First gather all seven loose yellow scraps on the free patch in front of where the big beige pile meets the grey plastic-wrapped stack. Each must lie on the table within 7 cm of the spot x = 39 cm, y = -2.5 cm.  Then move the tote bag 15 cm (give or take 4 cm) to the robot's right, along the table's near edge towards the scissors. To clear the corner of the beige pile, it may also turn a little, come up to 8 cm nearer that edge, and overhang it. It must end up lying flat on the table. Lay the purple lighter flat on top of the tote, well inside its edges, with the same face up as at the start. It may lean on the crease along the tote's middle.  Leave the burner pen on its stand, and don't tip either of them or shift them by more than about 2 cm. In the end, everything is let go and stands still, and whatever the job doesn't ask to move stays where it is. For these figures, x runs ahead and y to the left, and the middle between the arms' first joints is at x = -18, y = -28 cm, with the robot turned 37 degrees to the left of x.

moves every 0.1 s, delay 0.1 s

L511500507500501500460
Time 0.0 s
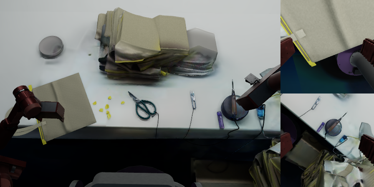C564 R594694342502596528576480561092e668663296 L400769344502600504600499496092e354752293

R502502501 L521499513500502500460
R502502501 L535499522500503500465e510484531
L545499528499504501478e515478539
L549497532499505501492
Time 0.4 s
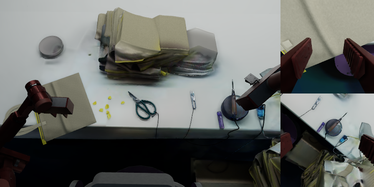C564 R594694342502596528576480561092e668663296 L414769353501600502600499492037e361748303

L553497534500504500500
L555498534500504500500
L554498533499505501500e535476536
L554499533499505500500e535473534
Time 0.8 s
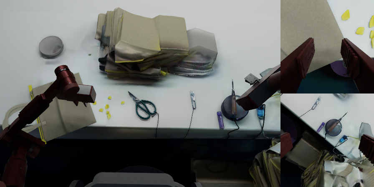C564 R594694342502596528576480561092e668663296 L438769367501600501599499486035e377741318

L553499534500505500500
L546509529500504501500
L540519524500504500500
L524522514499503500500
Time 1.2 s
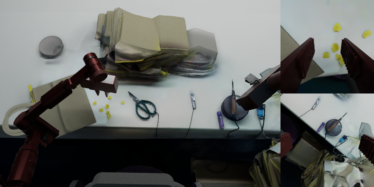C564 R594694342502596528576480561092e668663296 L459774379501600500598499479035e391734327

L509521505
L502512501
L500503500
hold
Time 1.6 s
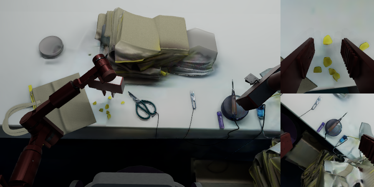C564 R594694342502596528576480561092e668663296 L462780381500600499598499478035e395735327

hold
L499507498500501500500
L499514497
L499514498
L499511499
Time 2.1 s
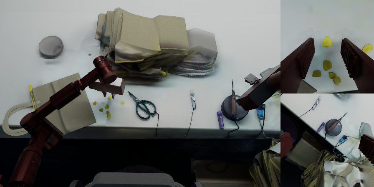C564 R594694342502596528576480561092e668663296 L462784380500600500597499477035e395736327

L500505500
hold
hold
hold
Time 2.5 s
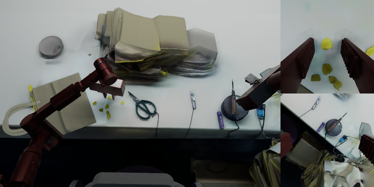C564 R594694342502596528576480561092e668663296 L462785380501600500597499477035e395737326

L499501500
L500502500
L500502500
L499502500
L500503500
L500503500
L500502500
L500502500
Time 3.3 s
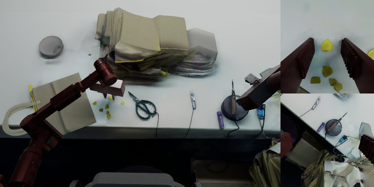C564 R594694342502596528576480561092e668663296 L462786380501600500597499477035e395738326

L500503500
L499503500
L500502500
L500502499
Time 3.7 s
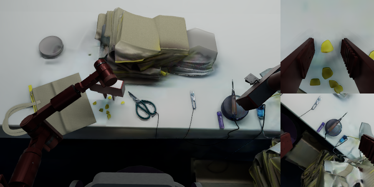C564 R594694342502596528576480561092e668663296 L462787380501600500597499477035e395738326

L500500500
hold
L500500500
hold
L500500500500500500474
L500500500500500500474
L500500500500500500492
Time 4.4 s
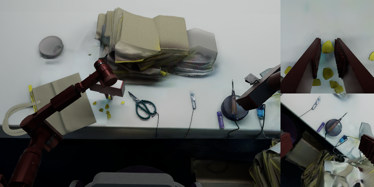C564 R594694342502596528576480561092e668663296 L462787381500600500597500477014e395738326

L500500500500500500495
L500500500500500500495
L500500500500500500495
L502489500500500500504
L504478501
L521473506504501498500
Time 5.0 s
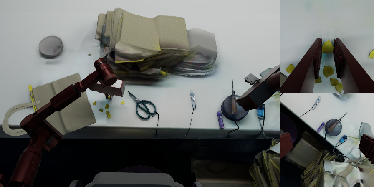C564 R594694342502596528576480561092e668663296 L461784381500600500597500477014e397736327

L537473510507501496500
L551485514509502496500
L560496516510502496500
L562500514510502495500
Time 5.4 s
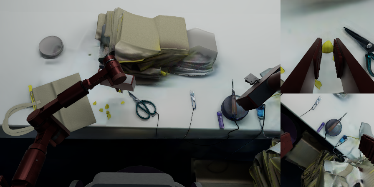C564 R594694342502596528576480561092e668663296 L482777386507599512597497475014e406733329

L561500512510503495500
L562500511510502495500
L563500510510502495500
L563499509510503495500
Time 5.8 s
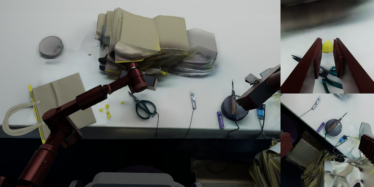C564 R594694342502596528576480561092e668663296 L509777391515595527595493471014e421730329

L564499508510503495500e534485499
L563500508510502496500e535482498
L562500509511502496500
L552508506509502496500
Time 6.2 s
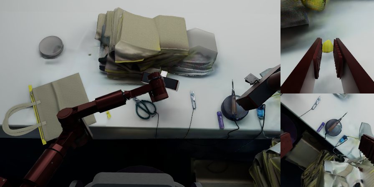C564 R594694342502596528576480561092e668663296 L537777395523589540594491467014e436726327

L542517504506502497500
L523517502503501499500e516492496
L508513501e504493501
L501507501500500500519
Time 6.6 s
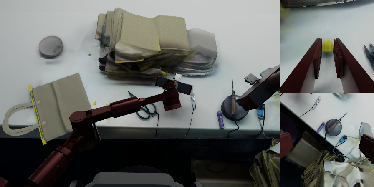C564 R594694342502596528576480561092e668663296 L548784395526585545593491464014e445723324

L500502500500500500519
L500501500500500500506
Le498496503
Le498496503
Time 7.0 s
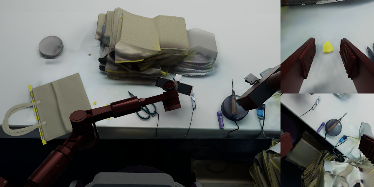C564 R594694342502596528576480561092e668663296 L548785395526586545593491465033e445723324

hold
hold
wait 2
L494488498498501501500
L487477496497503502500
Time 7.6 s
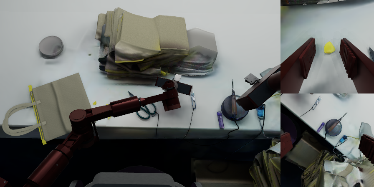C564 R594694342502596528576480561092e668663296 L547783395525586543593491464033e442721326

L466480493496506504500
L447487489494507506500e448493521
L436494488493507506500e442495519
L433498488494508506500
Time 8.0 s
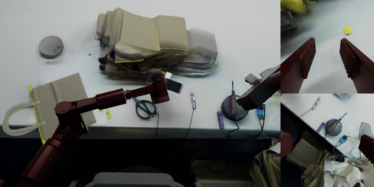C564 R594694342502596528576480561092e668663296 L531777391523591536590494456033e429719332

L432501487493508506500
L432502486493508507500
L432501486493507507500
L432501485493507506500
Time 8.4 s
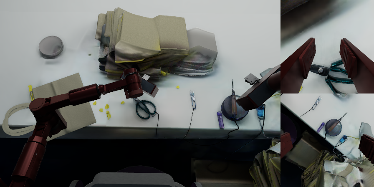C564 R594694342502596528576480561092e668663296 L498776385516596522583499444033e403720335

L433501485493508506500
L432501485493508506500
L432500485493508506500
L433501485493508507500e460503487
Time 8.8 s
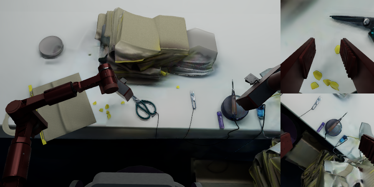C564 R594694342502596528576480561092e668663296 L473777380510599512576500435033e385720333

L438505487493507506500e465505486
L444510487494506505500
L463514491496504504500
L481518495497503503500
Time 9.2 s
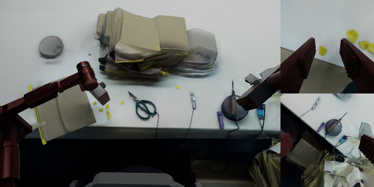C564 R594694342502596528576480561092e668663296 L446780375502600502569500427033e370722328

L492511497498502502500
L498503499
hold
hold
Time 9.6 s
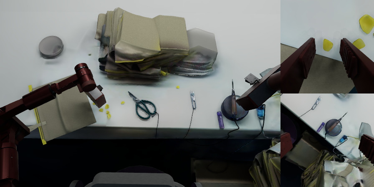C564 R594694342502596528576480561092e668663296 L444783374500600500567500426033e368723326

hold
L499506499
L498512498
L499511498
L500509499
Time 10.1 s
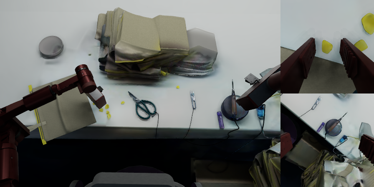C564 R594694342502596528576480561092e668663296 L444786373500600500567500426033e368724326

L500505500500500499476
L500502500500500499476
L500501499500500500493
hold
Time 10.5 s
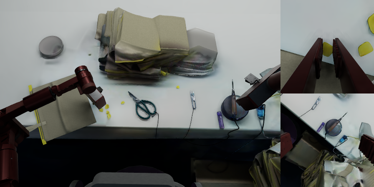C564 R594694342502596528576480561092e668663296 L444787374501600500567500426012e368724325

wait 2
L502490501
L504479501
L519473506502497498500
L536472511504494496500
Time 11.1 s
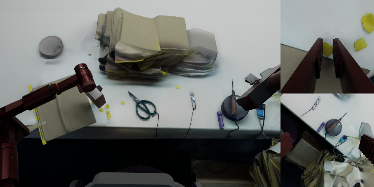C564 R594694342502596528576480561092e668663296 L447781374501600501569500427012e371722328

L549484515506492495500
L558496517506492495500
L560500516506492495500
L560501516506492494500
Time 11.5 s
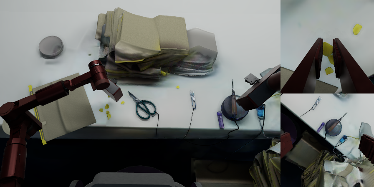C564 R594694342502596528576480561092e668663296 L471776381509599510577500437012e385721332

L560501516506492494500
L561500515507491495500e547505504
L561500514507492495500e548505501
L562501512506492494500
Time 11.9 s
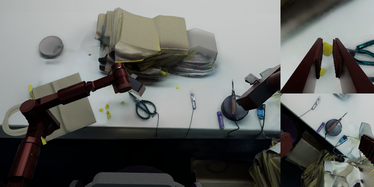C564 R594694342502596528576480561092e668663296 L497777388515596522585499447012e404721334

L562500512506492494500
L563499511506492494500
L562500510506492495500
L562502510506492495500
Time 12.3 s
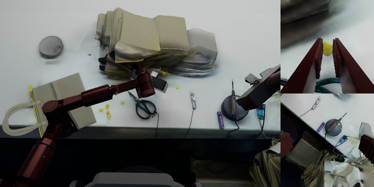C564 R594694342502596528576480561092e668663296 L523777393520593532591495459012e425721332

L551510507505493496500
L540518505504496497500
L523517502502498498500e519494495
L508514499e506493500
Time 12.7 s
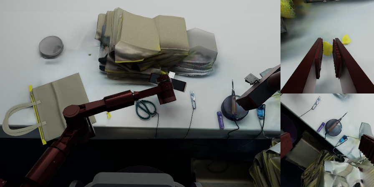C564 R594694342502596528576480561092e668663296 L541783394522589539594492466012e440719328

L501507501500500500515
L500502501500500500515
hold
hold
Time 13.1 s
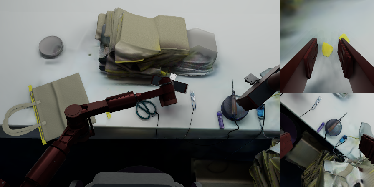C564 R594694342502596528576480561092e668663296 L541785395522589540594492466027e441718328

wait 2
L494489498498500501510
L489478496496501502510
L469479491495501503500
L452485484494501504500
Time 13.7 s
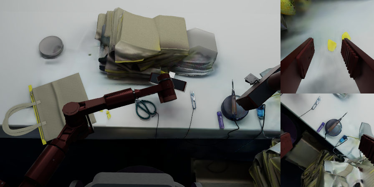C564 R594694342502596528576480561092e668663296 L535778392519592535593494465036e435716331

L443493482493501504500e448498515
L439498481492501504500e447500511
L436500482492501505500
L437500481492501505500
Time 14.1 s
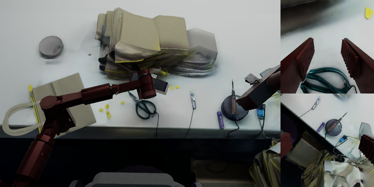C564 R594694342502596528576480561092e668663296 L509776385513596524593496464036e414716336

L437500480492501505500
L437500480492501504500
L437501480492501504500
L438501480492501505500
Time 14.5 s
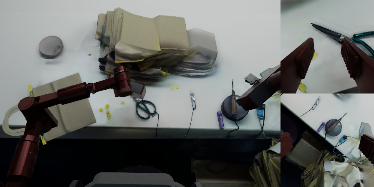C564 R594694342502596528576480561092e668663296 L485776377508599513593498462036e396718335

L442505481492501505500
L447509483493501504500e466513486
L466514489495500502500e479514488
L483519494496500502500
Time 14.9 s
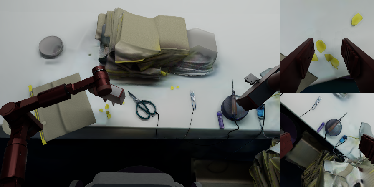C564 R594694342502596528576480561092e668663296 L462779370501600502592500461036e381722332

L493511497
L498502499
hold
hold
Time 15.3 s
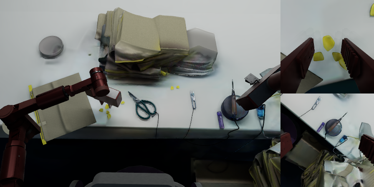C564 R594694342502596528576480561092e668663296 L459783369500600500592500461036e379724330

L500507499
L500513498501500499500
L500512498
L500509499
L500505500500500500475
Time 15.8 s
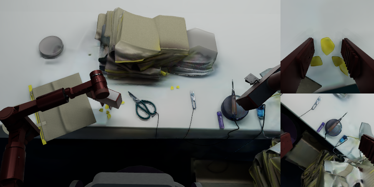C564 R594694342502596528576480561092e668663296 L459787368501600500592499461036e378726329

L500502500500500500475
L500501500500500500492
hold
hold
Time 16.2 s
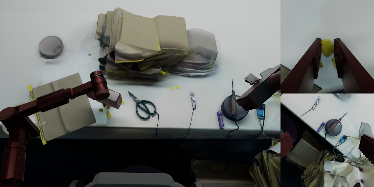C564 R594694342502596528576480561092e668663296 L459787369501600501592500461016e379725329

hold
L502489501500500500506
L504477502
L519473511502499498500
L534473519505498497500
L547484525507499496500
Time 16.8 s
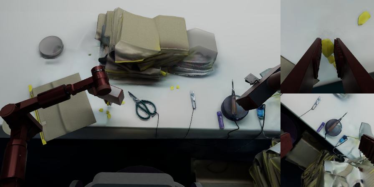C564 R594694342502596528576480561092e668663296 L466778372503600503593499462016e385722332

L555496529507499496500
L559501526507499496500
L560501522508499495500e546500504
L562500517508499495500e547501501
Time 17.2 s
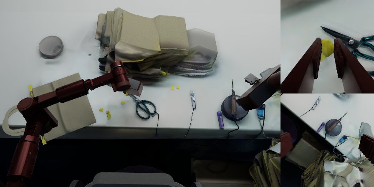C564 R594694342502596528576480561092e668663296 L491776384510598515593496463016e403719335

L563500513507499496500
L564500509507499496500
L565499506507499495500
L565500503507499495500
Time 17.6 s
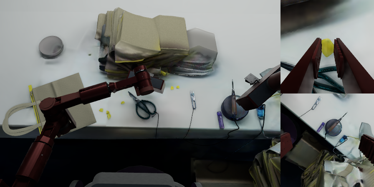C564 R594694342502596528576480561092e668663296 L519777388516595526593493465016e423718334

L564501501508498496500
L553510500506499497500
L542518500504500497500
L524517500e518497493
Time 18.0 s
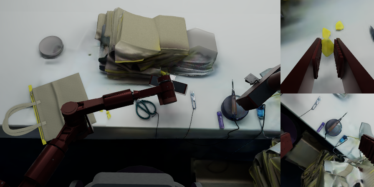C564 R594694342502596528576480561092e668663296 L542781389521591535594491466016e440716329

L509514499e507495499
L501507500500500500519
L500503500500500500519
L500501500500500500505
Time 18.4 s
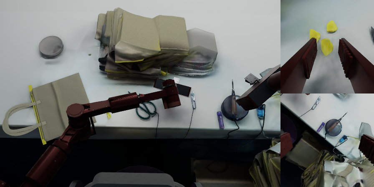C564 R594694342502596528576480561092e668663296 L544784389522591535593491466034e443716328

hold
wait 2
L495489498499500501500
L489479497497500502500
L470480494494499503500
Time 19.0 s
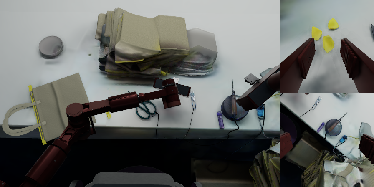C564 R594694342502596528576480561092e668663296 L542781388520592533594492466034e440714330

L454484489492499504500
L445492487492500505500e455494516
L441498487492500505500e452496513
L438499488492499505500
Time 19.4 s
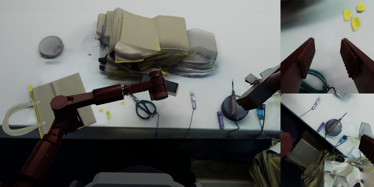C564 R594694342502596528576480561092e668663296 L520777382513597522594495467034e425712335

L439500487491499505500
L439500486491499505500
L439501486491499505500
L443506488492500504500
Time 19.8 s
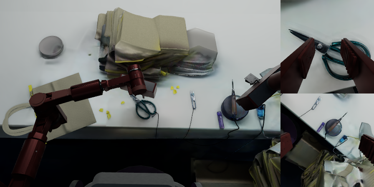C564 R594694342502596528576480561092e668663296 L493776377505599509595498469034e407714337

L449510489493499504500
L467514492495499503500
L484517496496500502500
L493510498e499509497
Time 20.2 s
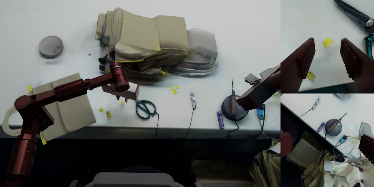C564 R594694342502596528576480561092e668663296 L478782374500600501595500469034e396716336

L498502500e500506498
hold
hold
hold
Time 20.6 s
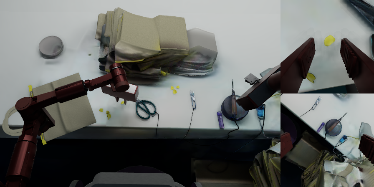C564 R594694342502596528576480561092e668663296 L477783373500600500595500469034e396719335

L501507500
L503514500
L502512500
L501508500
L500504500501500500476
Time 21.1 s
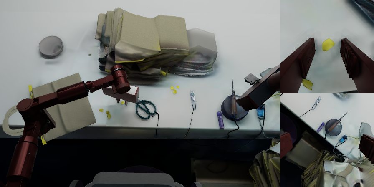C564 R594694342502596528576480561092e668663296 L478787373500600500595500469034e397720335

L500502500501500500476
L500501500500500500492
L500500500500500500495
L501500500500500499495
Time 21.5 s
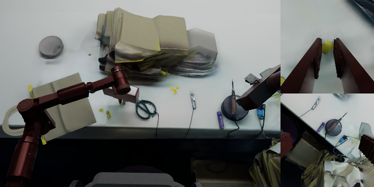C564 R594694342502596528576480561092e668663296 L478787374500600501595500469015e397720335

L500500500500500500495
L500501500500500500505
L502489501
L502477502
L513473515505500498500
L526473526508500496500
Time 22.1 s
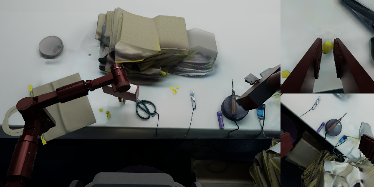C564 R594694342502596528576480561092e668663296 L481781376501600503595500469015e400717336

L541485529509501495500
L553497531510501495500
L559501524510501496500
L562500518510501496500
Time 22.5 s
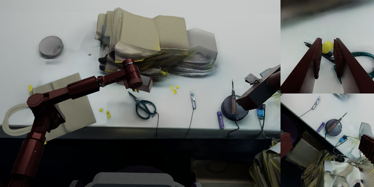C564 R594694342502596528576480561092e668663296 L499777387508598515595497468015e411714337

L565500513510501495500
L563501512510501495500
L552510509508501496500
L542518507507500497500
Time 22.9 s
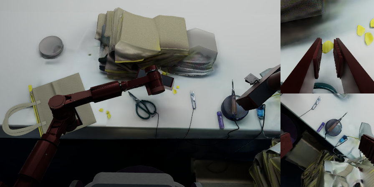C564 R594694342502596528576480561092e668663296 L528778394517594531594495466015e430713334

L523518503504500498500
L507515500
L501508500500500500515
L500503500500500500515
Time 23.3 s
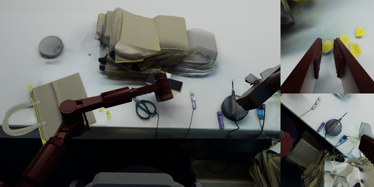C564 R594694342502596528576480561092e668663296 L534785394518592534594494466024e437714331

L500501500500500500505e500493502
Le500493503
hold
hold
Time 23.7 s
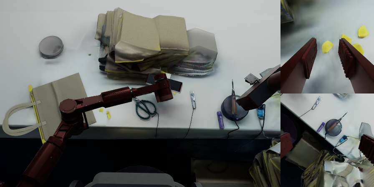C564 R594694342502596528576480561092e668663296 L534785395518592534594494467029e437713332

hold
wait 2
L495489498498497500510
L489477495496493500510
L470478489495489500500
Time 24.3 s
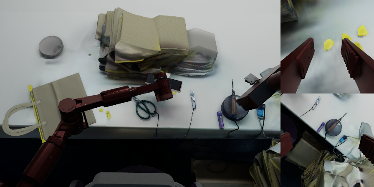C564 R594694342502596528576480561092e668663296 L531780393516593533596494472038e433712333

L452484483494486501500
L442492480492484501500
L440498478492483500500
L439501476492483500500
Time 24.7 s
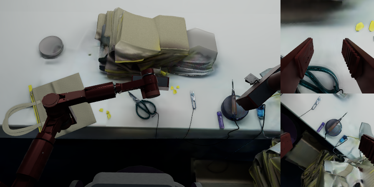C564 R594694342502596528576480561092e668663296 L508776385508596525600493496038e417713336

L437501477492483500500
L438500477492483500500
L439500477492483501500
L438501476492483501500
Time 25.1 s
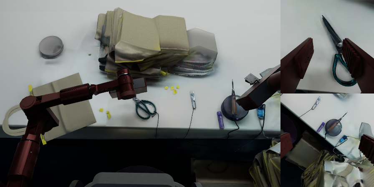C564 R594694342502596528576480561092e668663296 L482776375502599514597494524038e396718335

L437502477492483500500
L442505478492484500500
L449509480493485500500
L467514487495489500500e476517484
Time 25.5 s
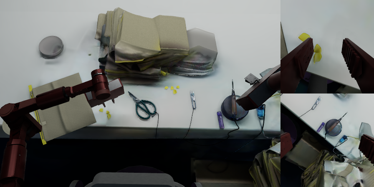C564 R594694342502596528576480561092e668663296 L457778366500600503588498547038e379723330

L482518493496493500500e489516488
L493512496498497500500
L498504498
L500500500
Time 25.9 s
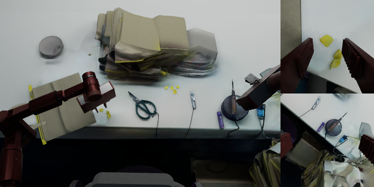C564 R594694342502596528576480561092e668663296 L452782363500600499585500552038e373728326

hold
L498507500
L496514499500499500500
L498513499
L500509500
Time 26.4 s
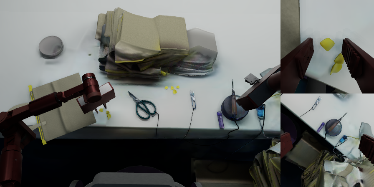C564 R594694342502596528576480561092e668663296 L452786364500600500585500553038e372729325

L500504500500500500476
L500502500500500500476
L500501500500500500492
hold
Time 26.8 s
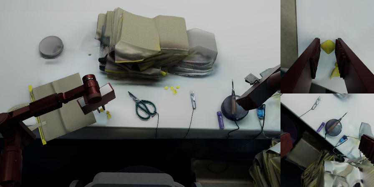C564 R594694342502596528576480561092e668663296 L452787364500600500585500553019e372729325

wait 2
L502489501500500500506
L504477502
L520472511503507499500
L535472519505513499500
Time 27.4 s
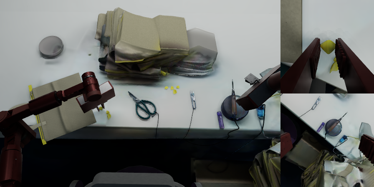C564 R594694342502596528576480561092e668663296 L455780366500600502587499550019e377726328

L548484525507516500500
L556496530508518500500
L559499529507518499500
L560499527507518499500e549493509
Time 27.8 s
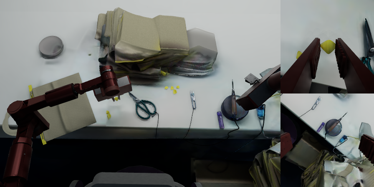C564 R594694342502596528576480561092e668663296 L477776377503599511597494525019e394720334

L561500523508518500500e550494506
L563500519508517500500
L564499514507517499500
L564499510507518499500
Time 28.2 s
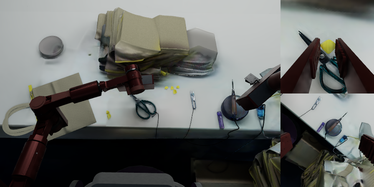C564 R594694342502596528576480561092e668663296 L501777385508598520600492501019e412717336

L565500506508518500500
L568500502508518499500
L554509501506515499500
L542518500504511500500
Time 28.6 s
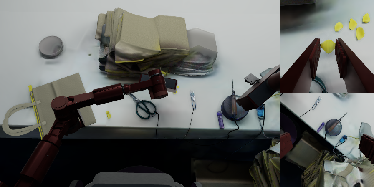C564 R594694342502596528576480561092e668663296 L531778387517594528595492471019e432714333

L523518499502505500500
L508515498
L502508500500500500517e501495501
L501503500500500500517e500490503
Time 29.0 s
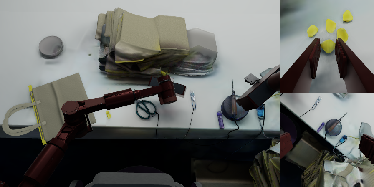C564 R594694342502596528576480561092e668663296 L537785387518594529594493466031e439714330

L500500501500500500505
hold
hold
hold
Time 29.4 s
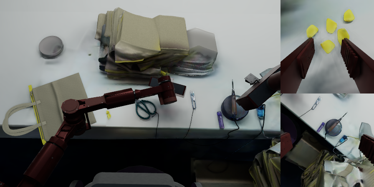C564 R594694342502596528576480561092e668663296 L537785387518594529594493466036e438712331

L495489497499497501500
L489479495497494501500
L472480488496491500500
L456485481495489501500
L447492479493488501500
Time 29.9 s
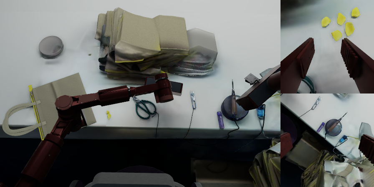C564 R594694342502596528576480561092e668663296 L526777382512596526598493480036e430711334

L444498477493486501500
L443501477493486502500e452508504
L443501476493487501500
L443500476493486501500
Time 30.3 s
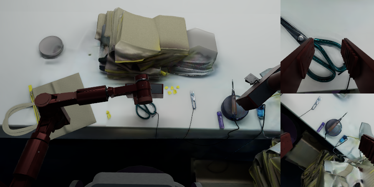C564 R594694342502596528576480561092e668663296 L501776372506598517600493501036e410714337

L443500476493486501500
L444501475493487501500
L443502475493486501500
L447506477494487501500
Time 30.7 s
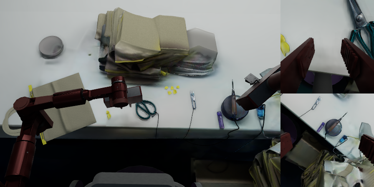C564 R594694342502596528576480561092e668663296 L477776361502600508597496524036e391720334

L452510480494488501500e464520482
L469514487495491501500e479519485
L484518492496494501500
L494510496
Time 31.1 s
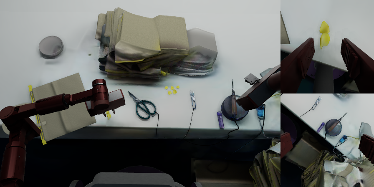C564 R594694342502596528576480561092e668663296 L463781355500600500593500537036e379725329

L500502499
hold
hold
L500508500500501499500
L500515499
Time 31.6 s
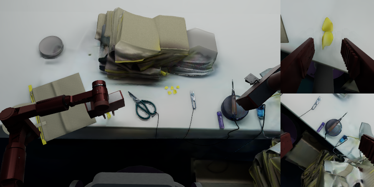C564 R594694342502596528576480561092e668663296 L463783355501600500593499537036e378727328

L500513499
L500508500
L500505500500500500475
L500502500500500500475
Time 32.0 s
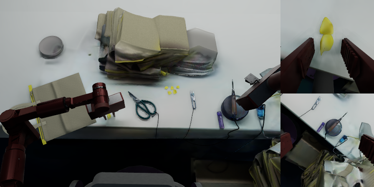C564 R594694342502596528576480561092e668663296 L463787355501600500593499537019e378728327

L500500500500500500492
hold
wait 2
L501490501
L502480503
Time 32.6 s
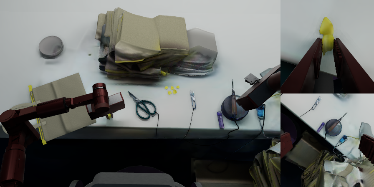C564 R594694342502596528576480561092e668663296 L462786355500600500593500537014e378727328

L512475515506510500500
L521473525511521499500
L530482535513526499500
L535494542514528500500
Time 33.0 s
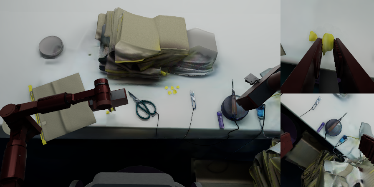C564 R594694342502596528576480561092e668663296 L470776365503599513599495510014e383722332

L539498543514528499500
L540500541514528499500e520498505
L543500536510519500500e530499506
L546500532505510500500
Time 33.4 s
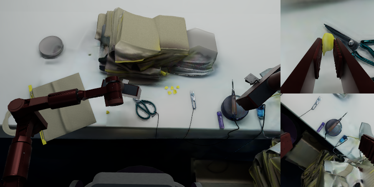C564 R594694342502596528576480561092e668663296 L488777383512595528596496472014e394718335

L550500526502505499500
L553499521
L556501515
L557502511
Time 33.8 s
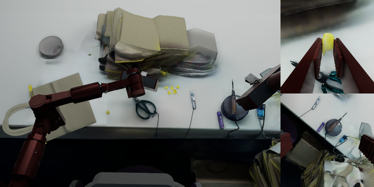C564 R594694342502596528576480561092e668663296 L510777393514594530595496468014e415715336

L546511508
L535518505
L519517501
L507513500
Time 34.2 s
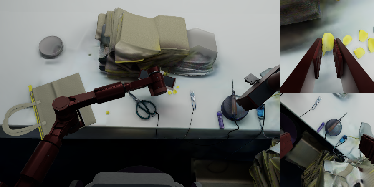C564 R594694342502596528576480561092e668663296 L526783395514594530594496467014e432713333

L502508500500500500520
L501503499500500500520
L500500500500501500505e500494502
Le499494502
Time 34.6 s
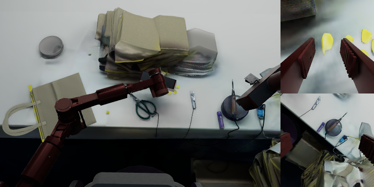C564 R594694342502596528576480561092e668663296 L526785395514595529594496467034e433714333

hold
hold
hold
L495489497499499501500
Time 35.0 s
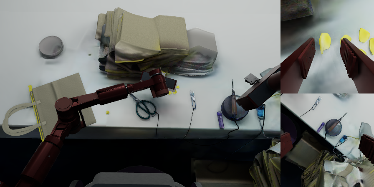C564 R594694342502596528576480561092e668663296 L526785395515594529594496466034e432713333

L489478494497497501500
L471479485495495502500
L454484476494494502500
L445493472493494502500
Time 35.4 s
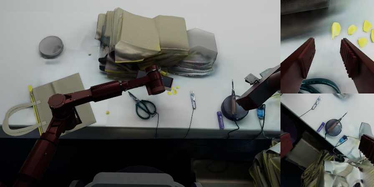C564 R594694342502596528576480561092e668663296 L514777388510597524596497473034e422711336

L441499470493494502500
L440501469493494502500
L439501469492494503500
L439501468492493503500
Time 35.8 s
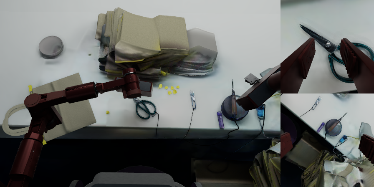C564 R594694342502596528576480561092e668663296 L489776375505599514598498483034e400715336

L441501468492493502500
L445505471493494502500
L450509474494495502500
L467515482495496501500e475517486
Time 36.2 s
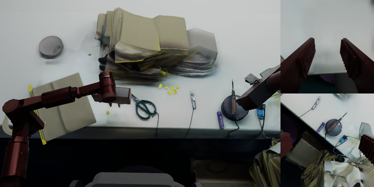C564 R594694342502596528576480561092e668663296 L465778363501600504600500492034e383720333

L483519490496497501500e489517489
L494512495
L498503498
hold
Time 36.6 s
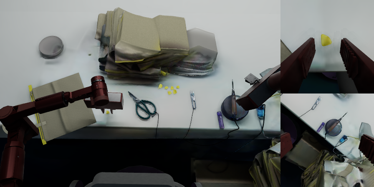C564 R594694342502596528576480561092e668663296 L461783360500600500600500494034e378724329

hold
L499507500
L498514501
L499512500
L500509499
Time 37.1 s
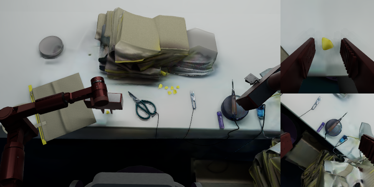C564 R594694342502596528576480561092e668663296 L460786360500600500600500495034e377725328

L500505500500500499476
L500502500499500499476
L499500499499500500492
hold
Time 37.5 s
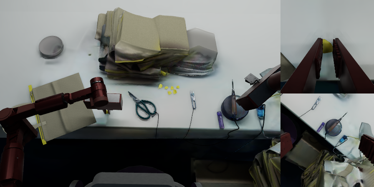C564 R594694342502596528576480561092e668663296 L460787361501600499600499495012e377726328

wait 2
L502489501
L504477503501501500500
L518473516503503499500
L532473526505505499500
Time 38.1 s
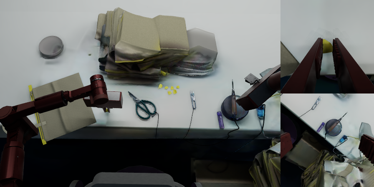C564 R594694342502596528576480561092e668663296 L463781363501600501600499493012e381722331

L543484534506506498500
L550496540507507498500
L554500537507507498500
L557500533507506498500e552495506
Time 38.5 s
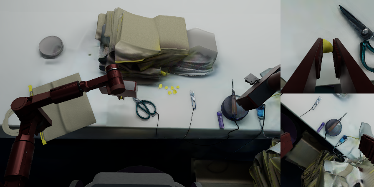C564 R594694342502596528576480561092e668663296 L484777379505599510598497483012e398717336

L561500525507506498500e554496502
L564501518506507498500
L566501511506507498500
L567501504507507497500
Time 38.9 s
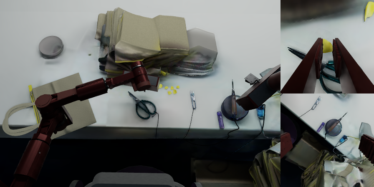C564 R594694342502596528576480561092e668663296 L511777388509598520596496473012e420714336

L557509499506506498500
L543519500504504499500
L524518499502503499500
L507515499
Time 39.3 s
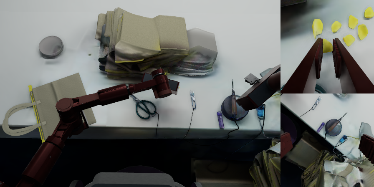C564 R594694342502596528576480561092e668663296 L530783387514596525594495466012e435713332

L501509500500500500515e501496501
L500503500500500500515e499492503
hold
hold
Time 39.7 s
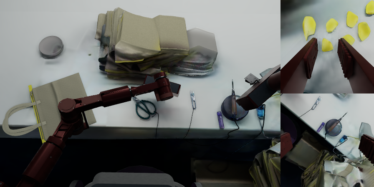C564 R594694342502596528576480561092e668663296 L530785388513596526594496466027e436713332

hold
hold
L496487499499498500523
L492474499498496500523
L471473497498493500505
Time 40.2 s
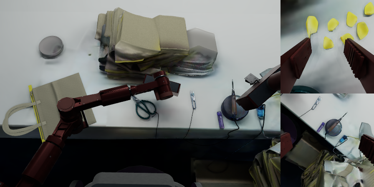C564 R594694342502596528576480561092e668663296 L528780387512596525595496469050e432712334

L452476494497491500500
L438487494496491501500
L433496493496490501500
L429500493496489501500
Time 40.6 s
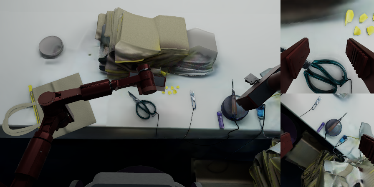C564 R594694342502596528576480561092e668663296 L504773385508597521598495483050e413711337

L431500492496490500500
L431500492496490500500
L431500492496490500500
L430500491496490500500
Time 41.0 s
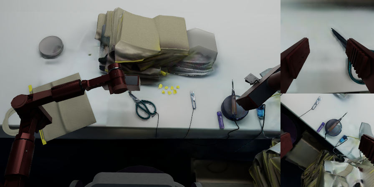C564 R594694342502596528576480561092e668663296 L474773382505599516600495499050e388715335

L431500491496490501500
L432500491496490501500
L431500491496489500500
L430500491496489500500
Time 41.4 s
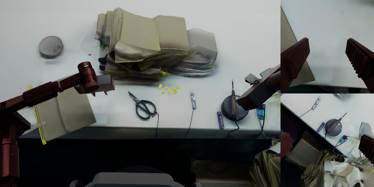C564 R594694342502596528576480561092e668663296 L445773378503599511599496515050e366717327

L431500491495490501500e458507471
L432500491495490501500e461506470
L432501490496490500500
L437505491497490500500
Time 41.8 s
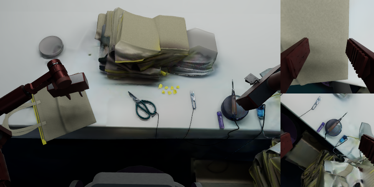C564 R594694342502596528576480561092e668663296 L415773375501600504595498530050e349719315

L443509492496491500500
L462514494497494500500
L480518497498495501500
L492512499
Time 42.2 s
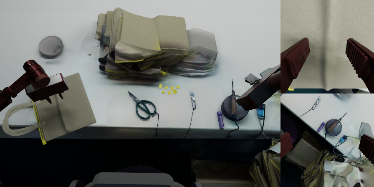C564 R594694342502596528576480561092e668663296 L398778372500600500592500539050e339719306

L498503499
hold
hold
L502508501
L503517503501500499500
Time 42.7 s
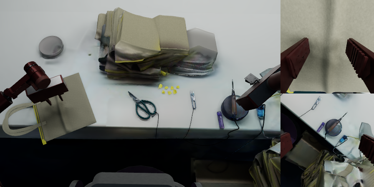C564 R594694342502596528576480561092e668663296 L397780372500600500592500540050e339720305

L501515501
L500510499
L500505500500500500460
L500502500500500500460
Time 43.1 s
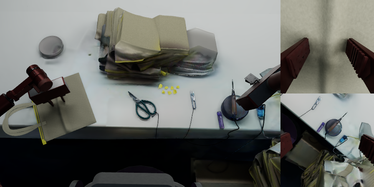C564 R594694342502596528576480561092e668663296 L398785373501600501592499540027e339722305

L500501500500501500480
L500500500500501500493
hold
hold
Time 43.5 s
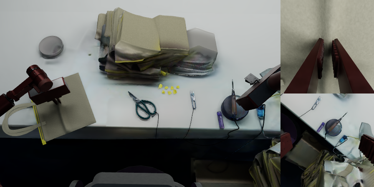C564 R594694342502596528576480561092e668664295 L398785373501600501592499539009e339722305

hold
hold
R500510501501502501460 L506499499
R501521502501505502460 L511498498500499500500
R502534503501508503468 L521499496499497500500
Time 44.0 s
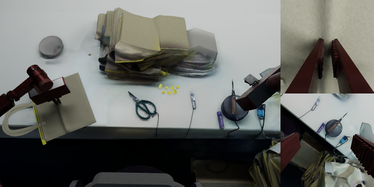C564 R594698343502596529579481558056e670666293 L399785373500600501591499541009e340722306

R503544504502509504481 L528500494
R503552504503511505493e517514476 L536500493500498500500
R504556504503512506500e516512474 L541500492500496500500
R504556505503512506500 L543500492500497500500
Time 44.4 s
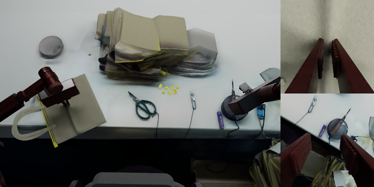C564 R595719345499594533589485544038e675670285 L414785369500600500589500546009e347724311

R504556505502512505500 L543500492500498500500
R504555505503512505500 L538500494
R504555504503512505500 L532500496
R503555504503512505500 L523499497e518507509
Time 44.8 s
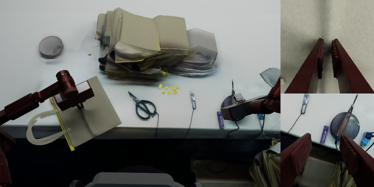C564 R596745347498593537597492525038e678668278 L431785366500600499588500548009e355727317

R503557503503512505500 L516499498e514506506
R503550503502510504500 L508500499
R502543502502508504500 L502500500
R501530501501505503500
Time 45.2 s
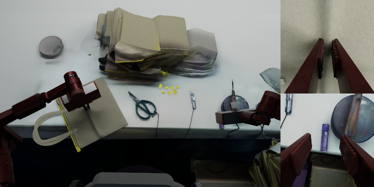C564 R597765349497591542600499508038e677668280 L435785365501600500588500547009e359728319

R500519499500503501500
R500509500
R500503500
hold
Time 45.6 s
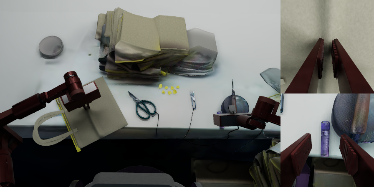C564 R597770349498591542600500505038e677670282 L435785365501600500588500547009e359728319

hold
hold
R498504499 L500500500500500500531
R497508498 L500500500500500500531
R498514498500499501500 L500495500500500500511
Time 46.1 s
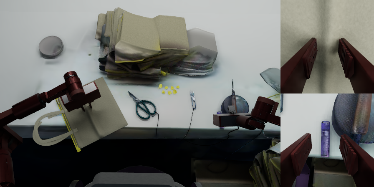C564 R597772349498591542600500505038e676671283 L435785365501600500588500547039e359728319

R500519499 L499490500
R500520499e496498509 L492477500
R500520499e494497511 L485467500
R500515500 L466471499
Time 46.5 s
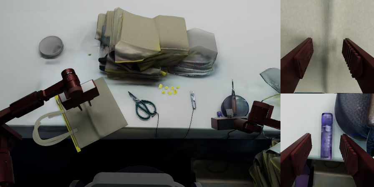C564 R596780349497590542600501506038e675672285 L432776365500600500588500547039e356725318

R500511501 L449479498
R500508500 L442487497
R500505499 L441491497
R500503499 L439492497
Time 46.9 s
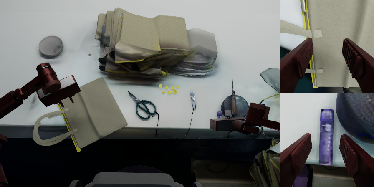C564 R596784349497590542600501506038e674672288 L408769365500600500588500547039e343721309

Re496491504 L440493497e472497469
Re496489504 L454495497e481499477
L470497497
L486498499
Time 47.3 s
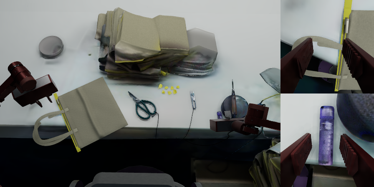C564 R597785348497591542600501506038e673670289 L390767364500600500588500547039e333719300

L497499500
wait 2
R500501500
R500502500500499500500
R500502500
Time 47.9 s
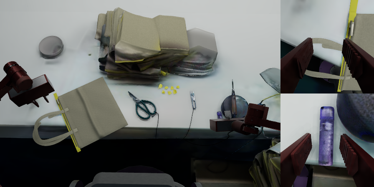C564 R596785349496591542600501506038e673670289 L387766364500600500588500547039e332719298

R500502500
R500503500e496494505
R501503500e495493506
R501502500
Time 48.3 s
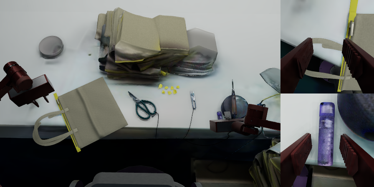C564 R597786348496591542600501507038e673669290 L387766364500600500588500547039e332719298

R500502500
R500502500
R500503500
R500503500e496496506
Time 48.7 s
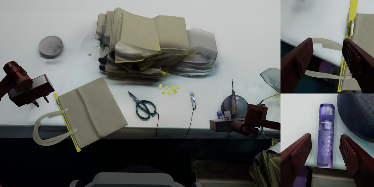C564 R597786349497591542600501507038e672668291 L387766364500600500588500547039e332719298

R500500500
R500500500
R500500499
R500499499
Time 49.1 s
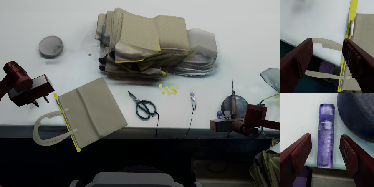C564 R597786349496590543600501507038e671667291 L387766364500600500588500547039e332719298

R501499499
hold
R500499500500500500474
R500498500500500500474
R500499500500500500491
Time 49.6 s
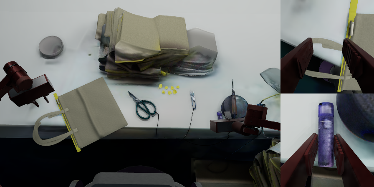C564 R597786348496591542600501507020e672667291 L387766364500600500588500547039e332719298

R500500500500500500492
R500500500500500500492
R500500500500500500492
R499491501
R498482500
R484476507
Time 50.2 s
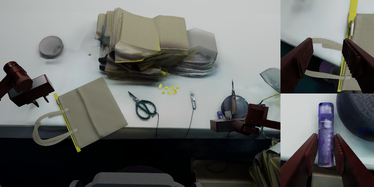C564 R597784348496591542600501507020e671666292 L387766364500600500588500547039e332719298

R470473513
R454484519500498500490
R443495524500496500490
R438500520500494500490
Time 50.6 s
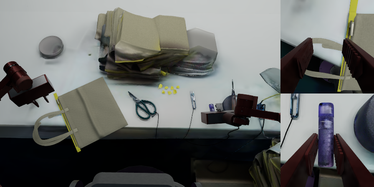C564 R579775356496591542600501509020e660663304 L387766364500600500588500547039e332719298

R436501517500493500490
R436502512500493500490
R435501508500493500490
R435501504500493499490
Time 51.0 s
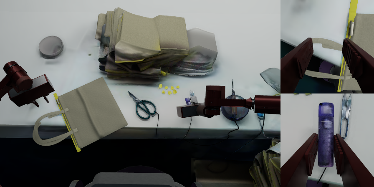C564 R555775362492590542598501518020e642665321 L387766364500600500588500547039e332719298

R434501502500493500490
R434502500500493500490
R435502500500493500490
R434501500500493500490
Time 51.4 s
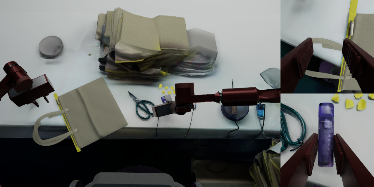C564 R524776364488590541596500529020e616670333 L387766364500600500588500547039e332719298

R434501500500493500490
R434502499499493500490e449520508
R435502500500493500490e449521505
R435502500500494500490
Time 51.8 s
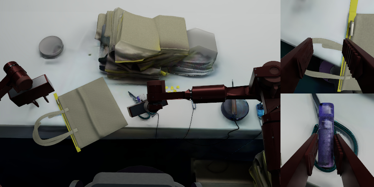C564 R496776365484591539592500538020e593676337 L387766364500600500588500547039e332719298

R433501499500494500490
R433501499500494500490
R434501499499494500490e447525490
R437502499499497500490e448528486
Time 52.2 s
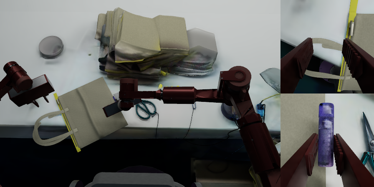C564 R471776367481590538589500546020e573682336 L387766364500600500588500547039e332719298

R440504498
R454511497
R469517498
R485516499
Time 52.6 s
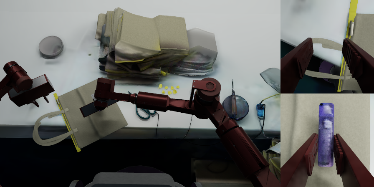C564 R447780367480590538588499548020e553696329 L387766364500600500588500547039e332719298

R496515496
R499506499
Re501498501
Re501495502
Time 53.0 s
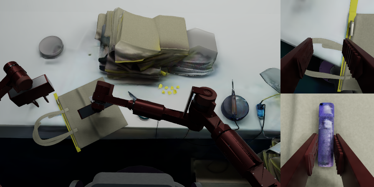C564 R446784366480591537588501547020e551709326 L387766364500600500588500547039e332719298

hold
hold
R500500500500500500517
R500501500500500500517
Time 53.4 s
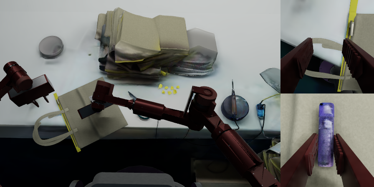C564 R446784366480591537588500547030e551708326 L387766364500600500588500547039e332719298

R500497500500500500505
R500494500
R502485498
R504477497e506498504
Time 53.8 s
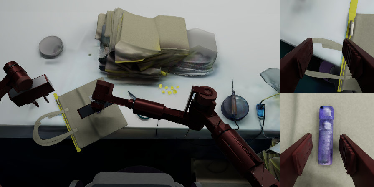C564 R446781366480591537588500547036e553707327 L387766364500600500588500547039e332719298

R512472490e515498508
R519470483
R528477477
R535484471
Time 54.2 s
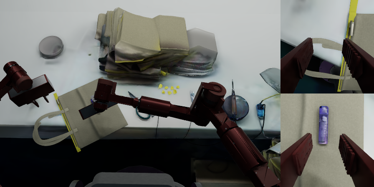C564 R454769358480591537588501547036e560705331 L387766364500600500588500547039e332719298

R538488469
R538490469
R529492477
R519495485
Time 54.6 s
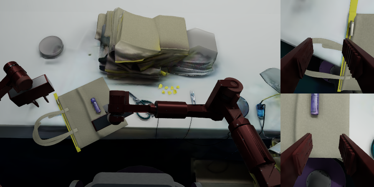C564 R468764345480591536588501547036e571705334 L387766364500600500588500547039e332719298

R508497492
R502499499
hold
hold
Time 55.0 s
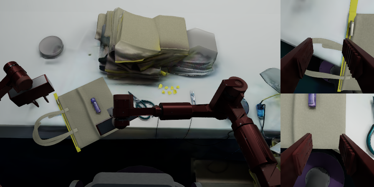C564 R471764343480591536588500547036e574704335 L387766364500600500588500547039e332719298

hold
hold
hold
hold
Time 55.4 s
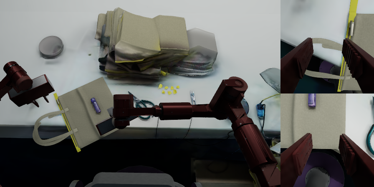C564 R471764343480591536588500547036e574704335 L387766364500600500588500547039e332719298

hold
hold
hold
hold
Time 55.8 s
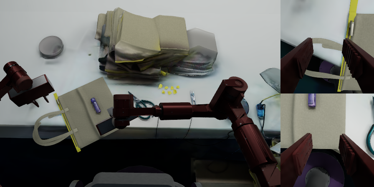C564 R471764343480591536588500547036e574704335 L387766364500600500588500547039e332719298

hold
hold
hold
hold
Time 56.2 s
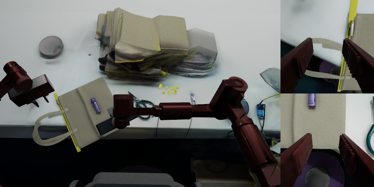C564 R471764343480591536588500547036e574704335 L387766364500600500588500547039e332719298

done
